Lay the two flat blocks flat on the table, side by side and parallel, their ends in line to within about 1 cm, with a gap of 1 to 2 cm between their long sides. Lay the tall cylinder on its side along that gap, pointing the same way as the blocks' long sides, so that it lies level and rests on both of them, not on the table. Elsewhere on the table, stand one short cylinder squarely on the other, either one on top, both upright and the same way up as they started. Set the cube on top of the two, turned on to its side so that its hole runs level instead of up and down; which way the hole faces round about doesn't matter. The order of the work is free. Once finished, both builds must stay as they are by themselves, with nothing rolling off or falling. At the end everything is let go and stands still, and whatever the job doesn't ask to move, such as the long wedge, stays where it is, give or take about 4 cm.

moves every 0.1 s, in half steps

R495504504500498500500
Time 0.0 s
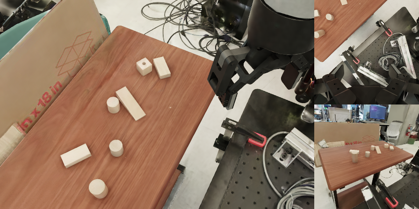C557 R532592312502600497593500536085

R488510509500494500500
R462532532500482500500
R437554553502470501500
R409580576502456501500
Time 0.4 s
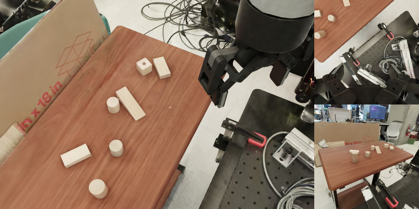C557 R528595316501600498591500542085

R388600594502446501500
R375612605502440501500
R367620612502436501500
R363622614502434501500
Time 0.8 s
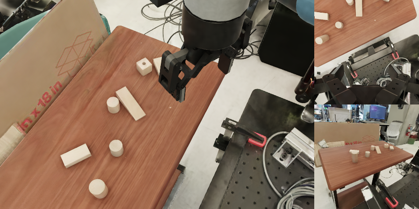C557 R513607328501600499578500562085

R362624616502434501500
R367620610501438503500
R375614605501440503500
R402590581501454503500
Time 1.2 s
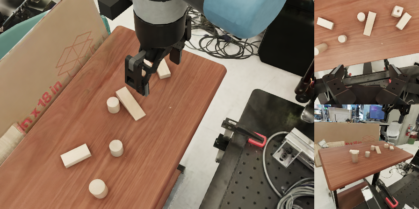C557 R497621342500600500560500580085

R427568558502466501500
R455544537502478501500
R473526520500488500500
R486514508500494500500
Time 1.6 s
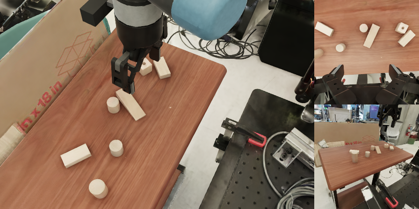C557 R490627347500600500550500586085

R494508503
R497504501
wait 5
R502504505500496500500
R503508511500492500500
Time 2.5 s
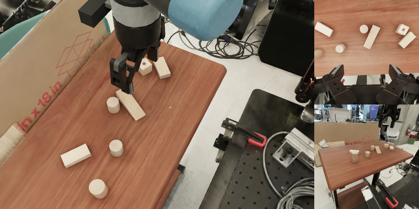C557 R490628348500600500549500587085

R512528541500474500500
R519548570500456500500
R529572607500434500500
R538590632500418500500
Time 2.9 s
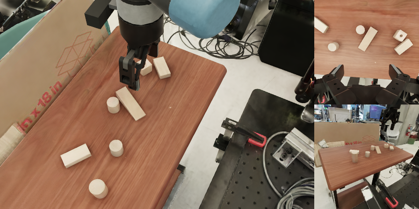C557 R492633355500600500534500594085

R542602650500408500500
R545608661500400500500
R543604655500404500500
R543598648500410500500
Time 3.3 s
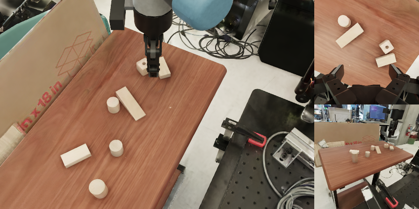C557 R496645373500600500495500600085

R533576616500430500500
R527556585500450500500
R517534552500468500500
R511520531500482500500
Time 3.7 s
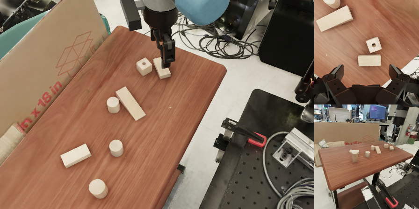C557 R499653384500600500471500596085

R507510517500492500500
R504504509
R503502506
R503500504
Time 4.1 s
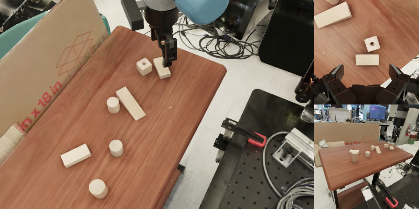C557 R500654386500600500468500595085

hold
hold
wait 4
R500516500
R501532503
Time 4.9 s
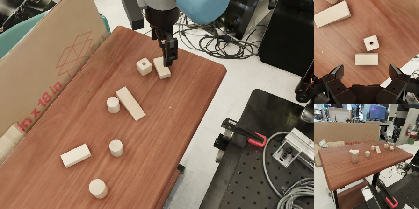C557 R500654386500600500468500595085

R501556503
R502576501
R503582499
R503580499
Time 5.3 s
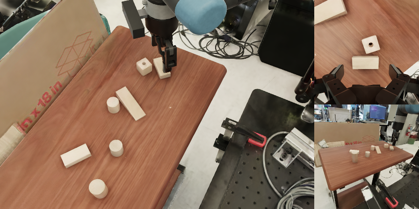C557 R500662387500600500468500595085

R504564497
R502548496
R502530496
R502518496
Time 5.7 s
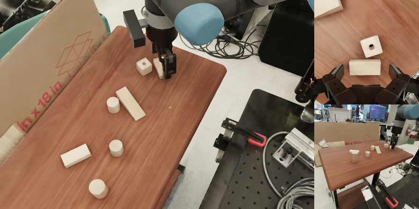C557 R500668387500600500468500595085

R502510496
R502506496
R502506496
R502504496
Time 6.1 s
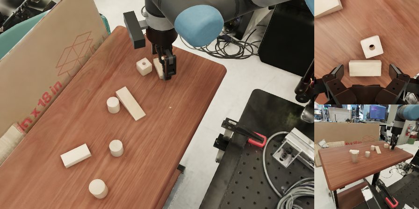C557 R500668387500600500468500595085

R502504496
hold
hold
hold
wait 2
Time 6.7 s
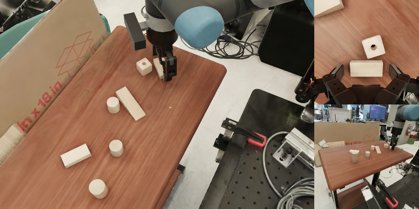C557 R500669386500600500468500595085

R499498502500500500460
R499498502500500500460
R499496502500500500460
hold
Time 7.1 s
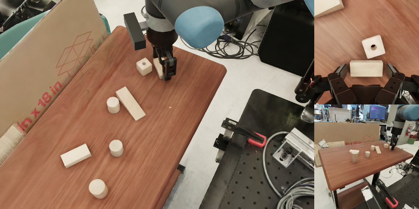C557 R500669386500600500468500595067

R499486502500500500460
R499474502500500500460
R496442495500504500460
R491412488502506501460
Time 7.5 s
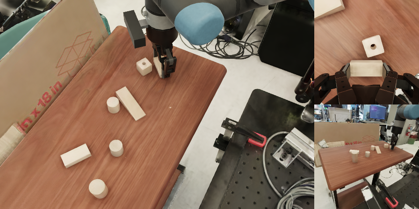C557 R500666386500600499469501595057

R472410455502524501460
R453416422502542501490
R431440383502564501490
R415462351500580500490
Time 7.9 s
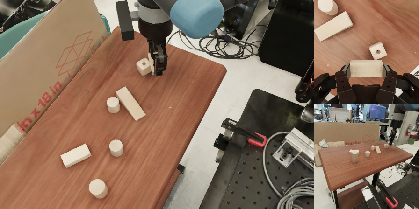C557 R495657379500600500484500599056

R404478329500590500490
R399488318500596500490
R395492311500598500490
R394494310500600500490
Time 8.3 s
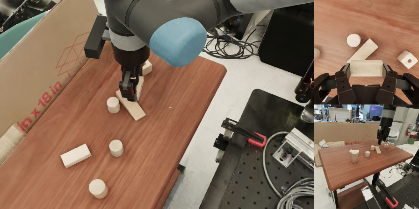C557 R483655358500600500523500597056

R392496309500600500490
R392496309502600501490
R394496310502600501490
R395496311502600501490
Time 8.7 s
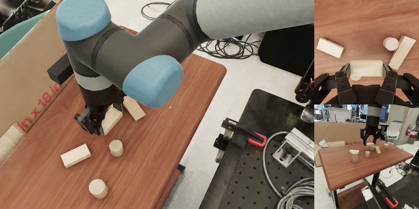C557 R470655335500600500560500580056

R408506334500588500490
R421516357500574500490
R445528400500552500490
R466538434500534500490
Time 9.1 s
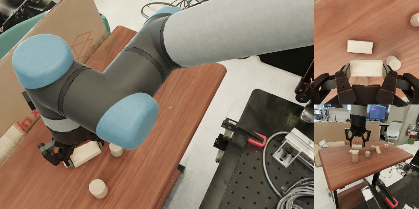C557 R461656318500600500583500556056

R480532462500518500490
R488522480500510500490
R494514490
R496506495
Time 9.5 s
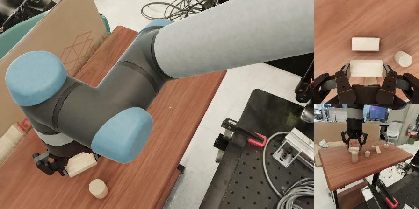C557 R459659314500600500586500551056

R497504496
hold
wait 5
R500508500
R501518498
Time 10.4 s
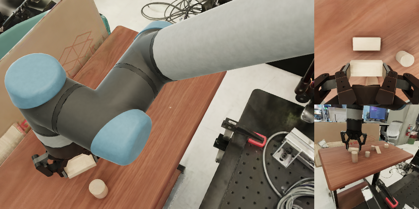C557 R458660314500600500586500551056

R501532498
R501544498
R501548498
R503548499
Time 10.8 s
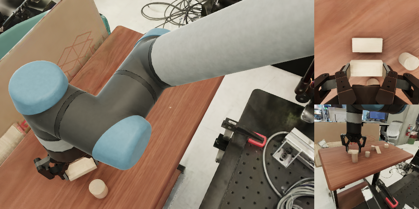C557 R458664314500600500586500551056

R503538499
R504528497
R504518497
R504512497
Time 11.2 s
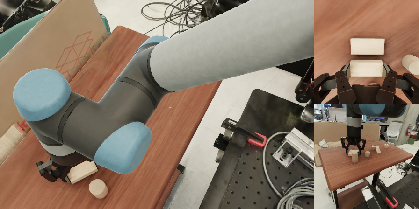C557 R458668314500600500586500551056

R503508499
R503504499
R503502499500500500526
R503502499500500500526
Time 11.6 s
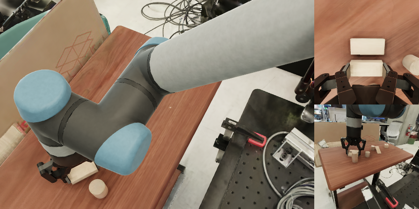C557 R458668314500600500586500551056

R503502499500500500526
R503500499500500500526
R502500501500500500524
R500500500500500500509
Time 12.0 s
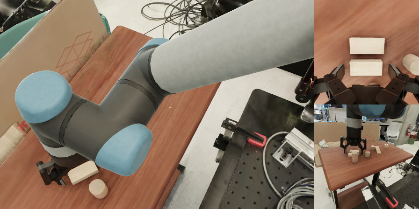C557 R459669314500600500586500551083

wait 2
R500488500
R500478500
R500432500
R501390498502502501500
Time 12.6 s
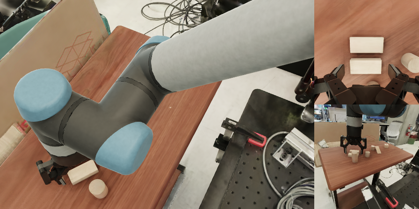C557 R459666313500600500586500551082

R508362486518506510474
R515346472532512517474
R529382447555520530474
R540422426575528538490
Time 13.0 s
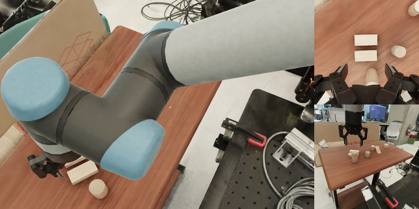C557 R460650311495599512588499547064

R549470413591532542485
R555502402601536545500
R557518403601534544500
R556526405599534540500
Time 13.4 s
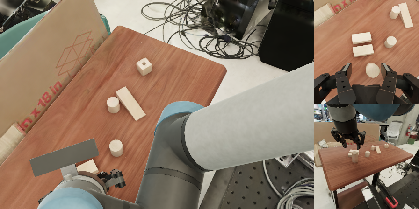C557 R466650300484584551594498534056

R548522424579526531500
R537516440560520523500
R524510461538512514500
R514506478521506507500
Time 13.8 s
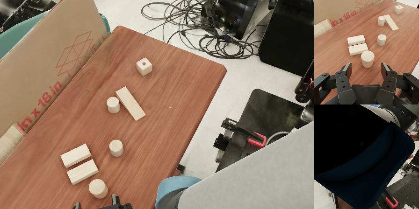C557 R471652292482565574597500524056

R507504488512502504500
R503502495
hold
hold
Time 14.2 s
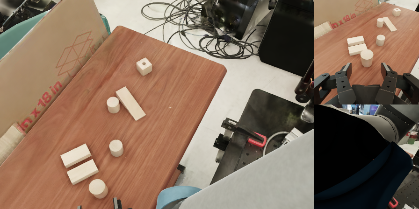C557 R471652291481562576597500524056

hold
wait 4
R498510512
R497520523500502500500
R491536543
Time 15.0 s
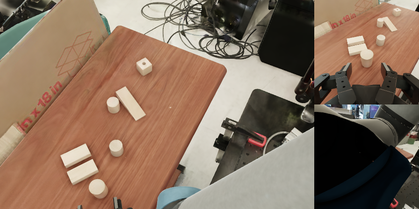C557 R471653292481562576597500524056

R487548557
R485550562
R485548560
R488536548
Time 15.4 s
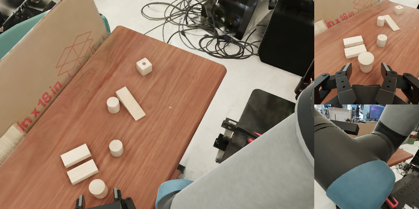C557 R470659299482562577597500523056

R490526535
R492514523
R495508513
R496504507
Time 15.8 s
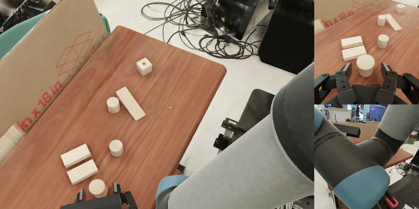C557 R469662302482562577597500523056

R495502504
R496500503
R496500503
hold
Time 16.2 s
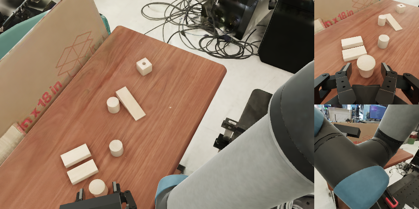C557 R469662302482562577597500523056

hold
hold
hold
R501498498500500500460
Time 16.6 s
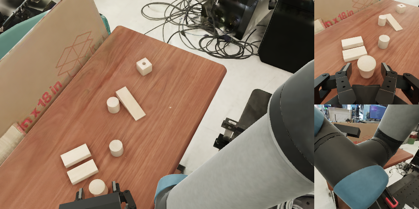C557 R469662303482562577597500523056

R501498498500500500460
R501498498500500500460
hold
R500484500500500500460
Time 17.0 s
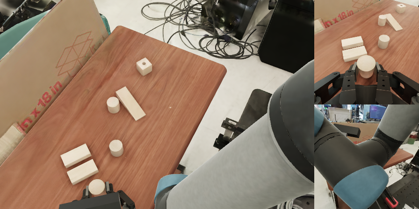C557 R469662303482562577597500523030

R500470500500500500469
R499450502492506498471
R499436506486512497471
R495448513464526494471
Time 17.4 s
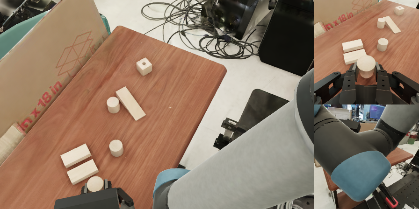C557 R469657303484564575598500521029

R491462520445540493490
R487478525426554494490
R485488528412564498490
R484494530405568503490
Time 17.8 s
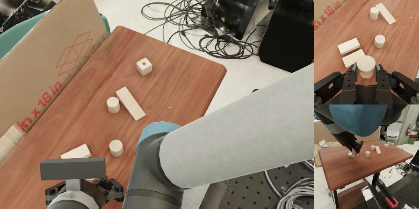C557 R467655305499583556600500502029

R484494530402572508490
R481494531402572517490
R477494531403574525490
R474494531405574533490
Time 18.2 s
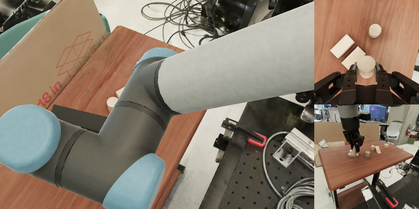C557 R465655309505598517596500471029

R471492532408574539490
R469492536411572547490
R468490537414572554490
R468490537419572561490
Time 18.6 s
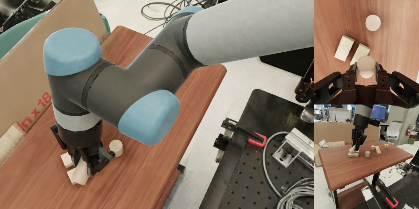C557 R462655312486597480582500443029

R467490539424572565490
R470492538432568568490
R473492538440566570490
R481494531454552555490
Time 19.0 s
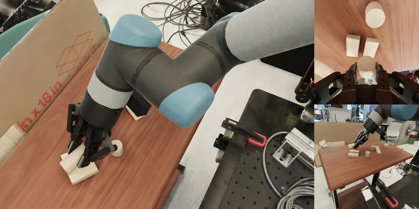C557 R457654317453580463562500422029

R488494523467538544490
R495496513480524528490
R499500506489512517490
R501502503493506508490
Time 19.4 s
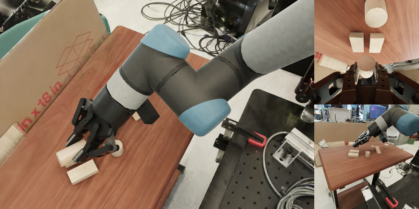C557 R456653319437568462552500414029

hold
hold
hold
hold
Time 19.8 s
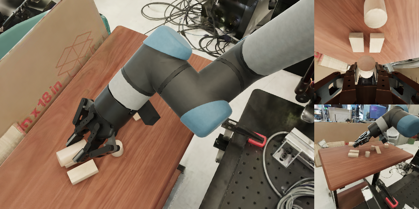C557 R456654319436567462551499414029

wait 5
R500508500
R503516499
R503532499
R503542499
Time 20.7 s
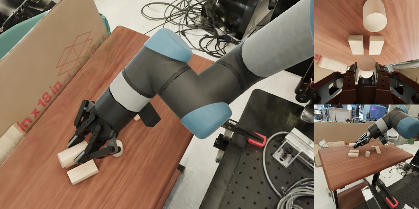C557 R456656319436567462551499414029

R502546501
R502546501
R502536501
R500526500
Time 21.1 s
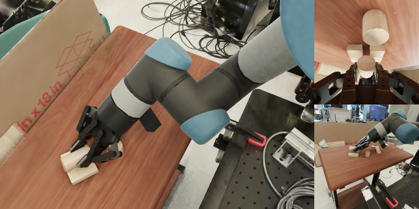C557 R457661319436567462551499414029

R500516500
R500510500
R500504500
hold
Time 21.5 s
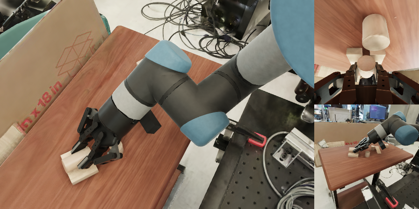C557 R457662319436567462551499414029

R500500500501500498524
R500500500501500498524
R500498500501500498524
R500498500501500498524
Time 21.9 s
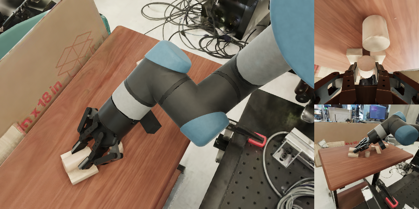C557 R457663319437567462551499414040

R500498500500500500521
R497496501502500501506
R497496501
R497496501
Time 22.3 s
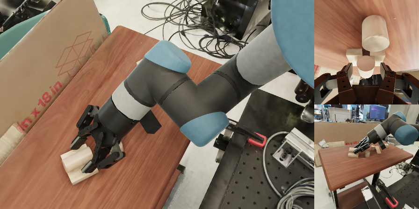C557 R457663319437568462551499414053

hold
hold
hold
hold
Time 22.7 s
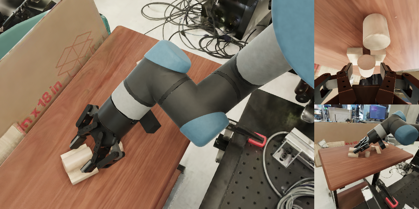C557 R456662319436567462551500414053

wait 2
R505488503
R511476506
R524456511503500490500
R536442517509500484500
R549448522521500461500
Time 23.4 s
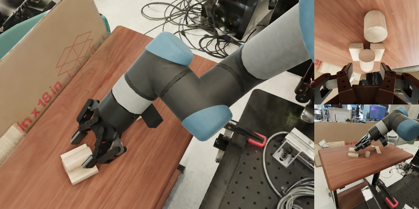C557 R458658320438570464551500414053

R561458526534500441500
R572470527545500422500
R577476530554500409500
R580478529556500405500
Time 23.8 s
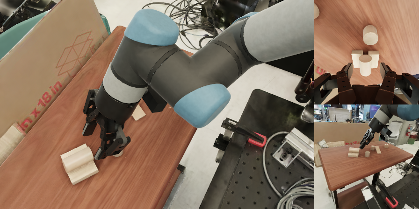C557 R466654324462590477551500414053

R577478530555500407500
R562478524545500426500
R547482519535500444500
R530486512522500464500
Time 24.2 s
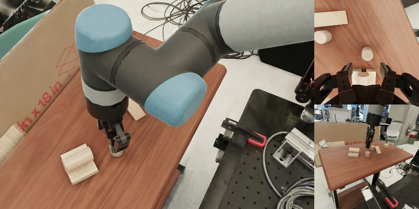C557 R474652327493600496551500414053

R517492507513500480500
R510496503506500489500
R504498502
hold
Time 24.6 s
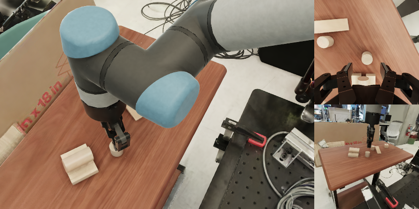C557 R475651327500600500551500414053

hold
hold
hold
hold
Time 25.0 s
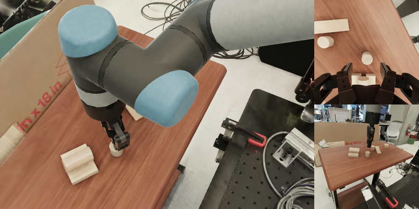C557 R475651327500600500551500414053

hold
R503518499
R503534499
R503558499
R504578500
R504582500
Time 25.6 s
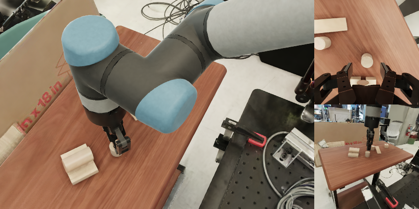C557 R475657327500600500551500414053

R503580499
R503562499
R503546499
R503530499
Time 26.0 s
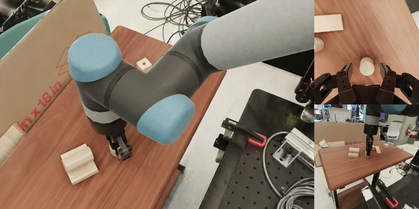C557 R475664327500600500551500414053

R503518499
R503510499
R503506499
R503504499
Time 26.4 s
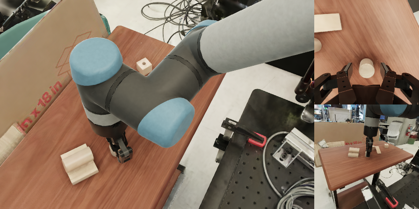C557 R475666327500600500551500414053

hold
hold
hold
hold
hold
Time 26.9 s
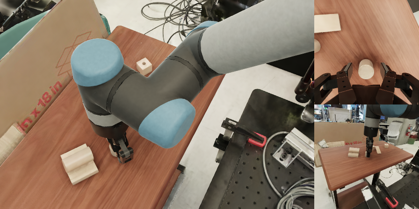C557 R476666327500600500551500414053

R499498502500500500460
R499498502500500500460
R499496502500500500460
hold
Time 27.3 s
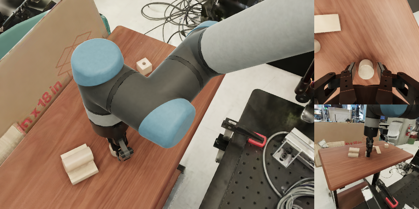C557 R476666327500600500551499414035

R499482502500500500460
R497470501500500500472
R496446516500500500473
R494426531502500501473
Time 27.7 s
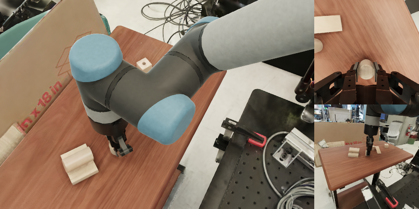C557 R476663328501600499551499414027

R488424577502500501473
R481426619
R476436649
R474444666
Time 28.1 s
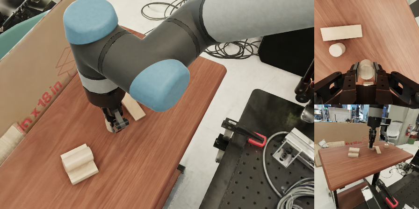C557 R474655340500600500551500414027

R479458639
R486470610
R491482570
R496492541
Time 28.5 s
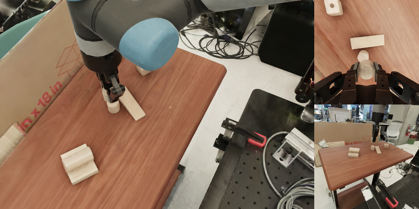C557 R471650354500600500551500414027

R497498521
R499500511
R500502504
hold
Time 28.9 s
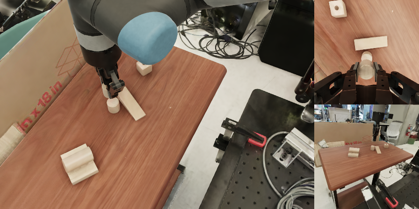C557 R471650356500600500551500414027

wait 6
R502510501
R504518502
R504534500
R504546500
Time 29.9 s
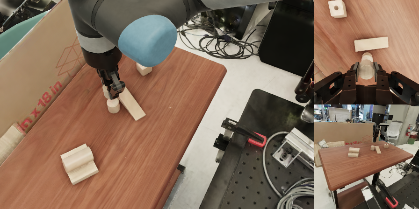C557 R471652356500600500551500414027

R503550499
R503550499
R503538499
R503528499
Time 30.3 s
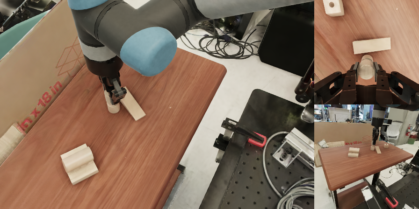C557 R472657356500600500551500414027

R501518498
R501512498
R501508498
R501504498
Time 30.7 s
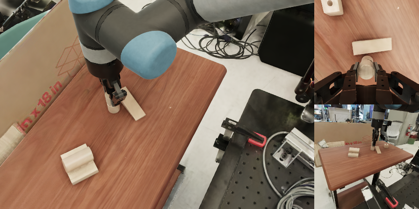C557 R472659356500600500551500414027

R501502498498500499524
R501500498498500499524
R501500498498500499524
R501500498500500500524
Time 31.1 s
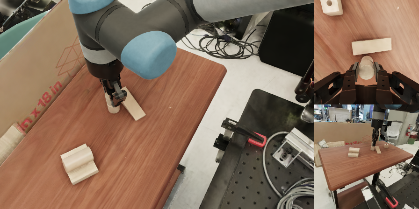C557 R472659356500600500551500414037

R501500498500500500521
R500498500500500500506
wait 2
R500488500
R499476502
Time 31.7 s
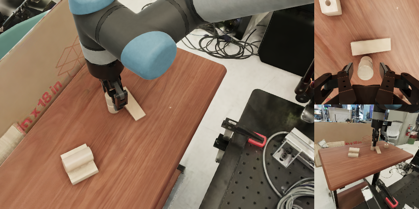C557 R472659356501600500551499414051

R502456508502498496500
R503436515507498492500
R514446542518494476500
R523460567527492458500
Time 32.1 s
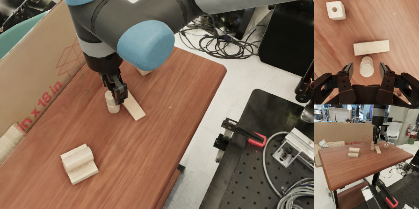C557 R473654358505600502551499414051

R534480593540488440505
R541498613549486426505
R542506616553484424505
R540510615552484426505
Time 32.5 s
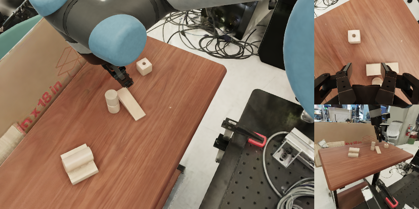C557 R478654370531593521556500417055

R531508590540488442500
R521504566532490458500
R512502541519494474500
R505500523512496486500
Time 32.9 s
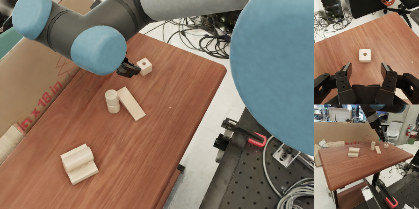C557 R481654379548581535559500419056

R501500512507498492500
R500500504
hold
hold
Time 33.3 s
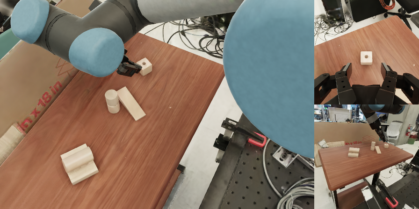C557 R482654380550579537560500420056

hold
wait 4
R508512507
R516524513
R529544522
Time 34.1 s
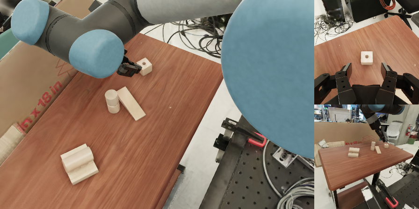C557 R482655381550579537560500420056

R541560529
R543564530
R543564530
R535550524
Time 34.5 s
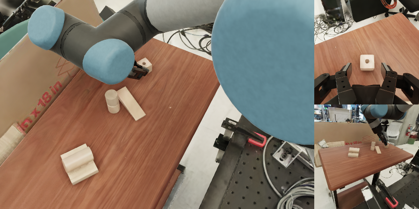C557 R486662384549579537560500420056

R527538517
R518524512
R512514507
R507508504
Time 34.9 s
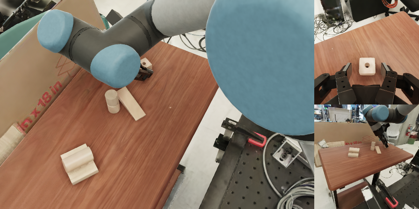C557 R488666385549579537560500420056

R506504501
R504504500
R504502500
hold
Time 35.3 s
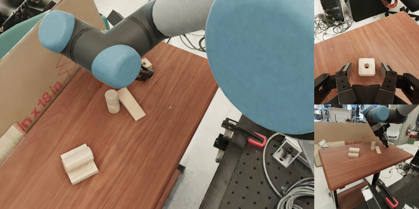C557 R489666386550579537560500420056

hold
hold
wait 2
R499498502500500500460
R499498502500500500460
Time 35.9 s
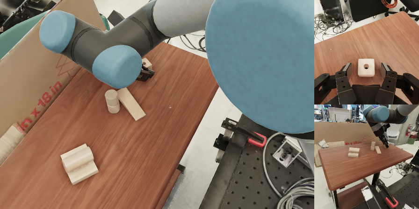C557 R489666386550579537560500420056

R499498502500500500460
hold
R499484502500500500460
R500472500500500500470
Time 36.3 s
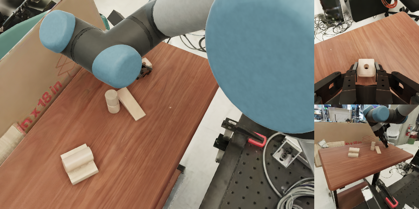C557 R489666386550579537560500420028

R496448495495500509472
R492428489490502515472
R483430473476504535472
R474438456462504554490
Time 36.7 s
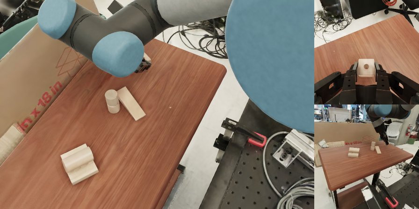C557 R488660384545583533559500419028

R466448441449506573490
R460454431441506584490
R454454425436506593490
R451454423434508596490
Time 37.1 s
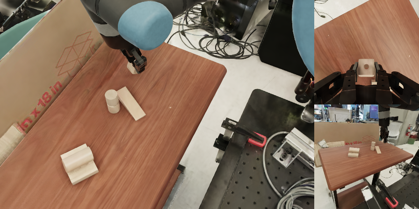C557 R484655377516598510557499418028

R449452422434508601490
R449450422436508602490
R450448420435508603490
R450446420437508604490
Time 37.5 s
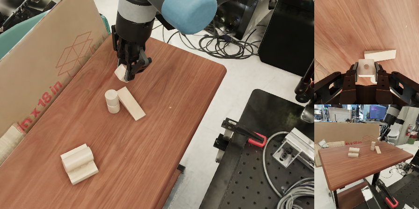C557 R478650367475595482554498416028

R453446427441508600490
R458448431444510595490
R467456448457508575490
R475464462468506555490
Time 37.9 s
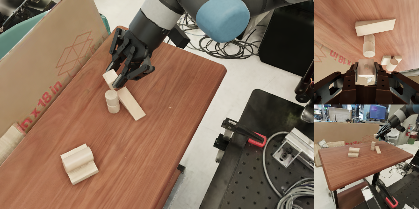C557 R473645359441572463552499415028

R486478476481504535490
R492488486489502521490
R497494494494502511490
R497498496497500505490
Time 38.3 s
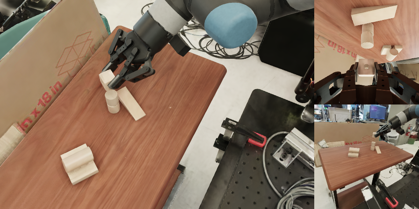C557 R471642357433562460551500414028

hold
hold
hold
hold
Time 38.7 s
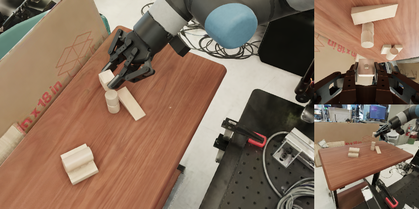C557 R471642356432562460551500414028

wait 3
R501510498
R501518498
R501532498
R501542498
R500546500
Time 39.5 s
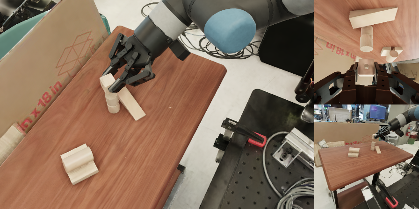C557 R471646356432561459551499414028

R500544500
R502534501
R502526501
R500516500
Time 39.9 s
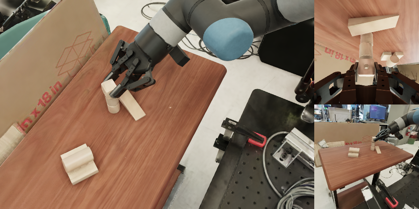C557 R472650356432561459551499414028

R500510500
R499504502
hold
R499500502501500498524
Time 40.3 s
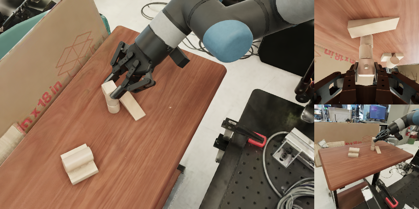C557 R472651356432561459551499414028

R499498502501500498524
R499498502501500498524
R499498502500500500524
R499498502502500501521
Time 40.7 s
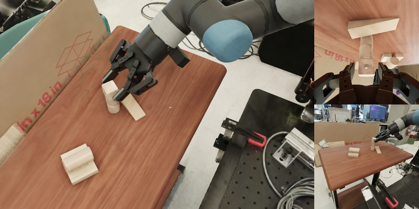C557 R472651356433562459551499414049

R500498500502500501506
hold
hold
hold
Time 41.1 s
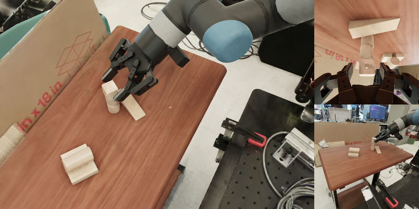C557 R472651356433562460551500414052

hold
R505486503
R509476505
R521438511
R532402520
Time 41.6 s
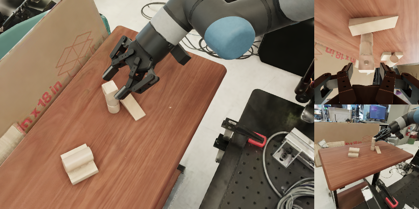C557 R473648356433562460551500414052

R531370519
R527350517
R518366512
R511390508
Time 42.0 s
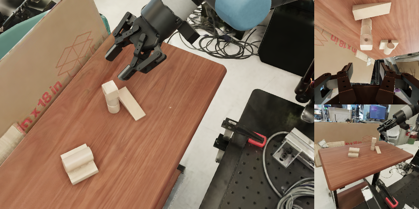C557 R476632358433562460551500414052

R506426506
R503456504
R503476504
R502488505
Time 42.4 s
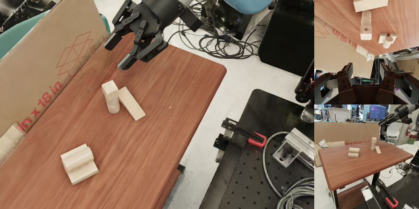C557 R476625358433562460551500414052

R502494505
R502496505
R501498503
hold
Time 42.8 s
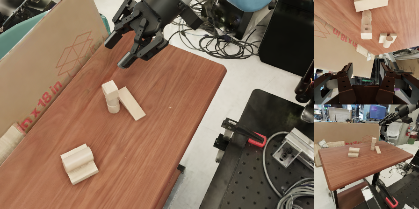C557 R476625359433562460551500414052

hold
hold
hold
hold
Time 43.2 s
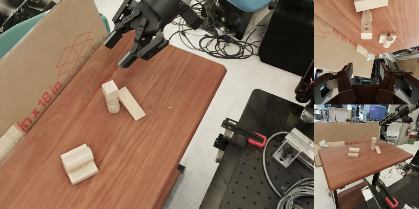C557 R476625359433562460551500414052

hold
hold
hold
hold
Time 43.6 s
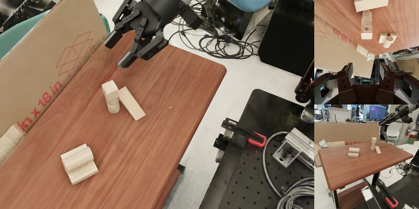C557 R476625359433562460551500414052

hold
hold
hold
hold
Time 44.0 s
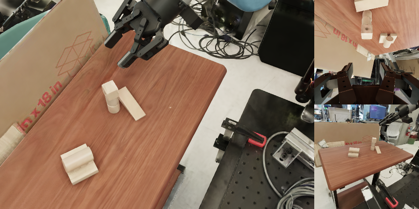C557 R476625359433562460551500414052

done
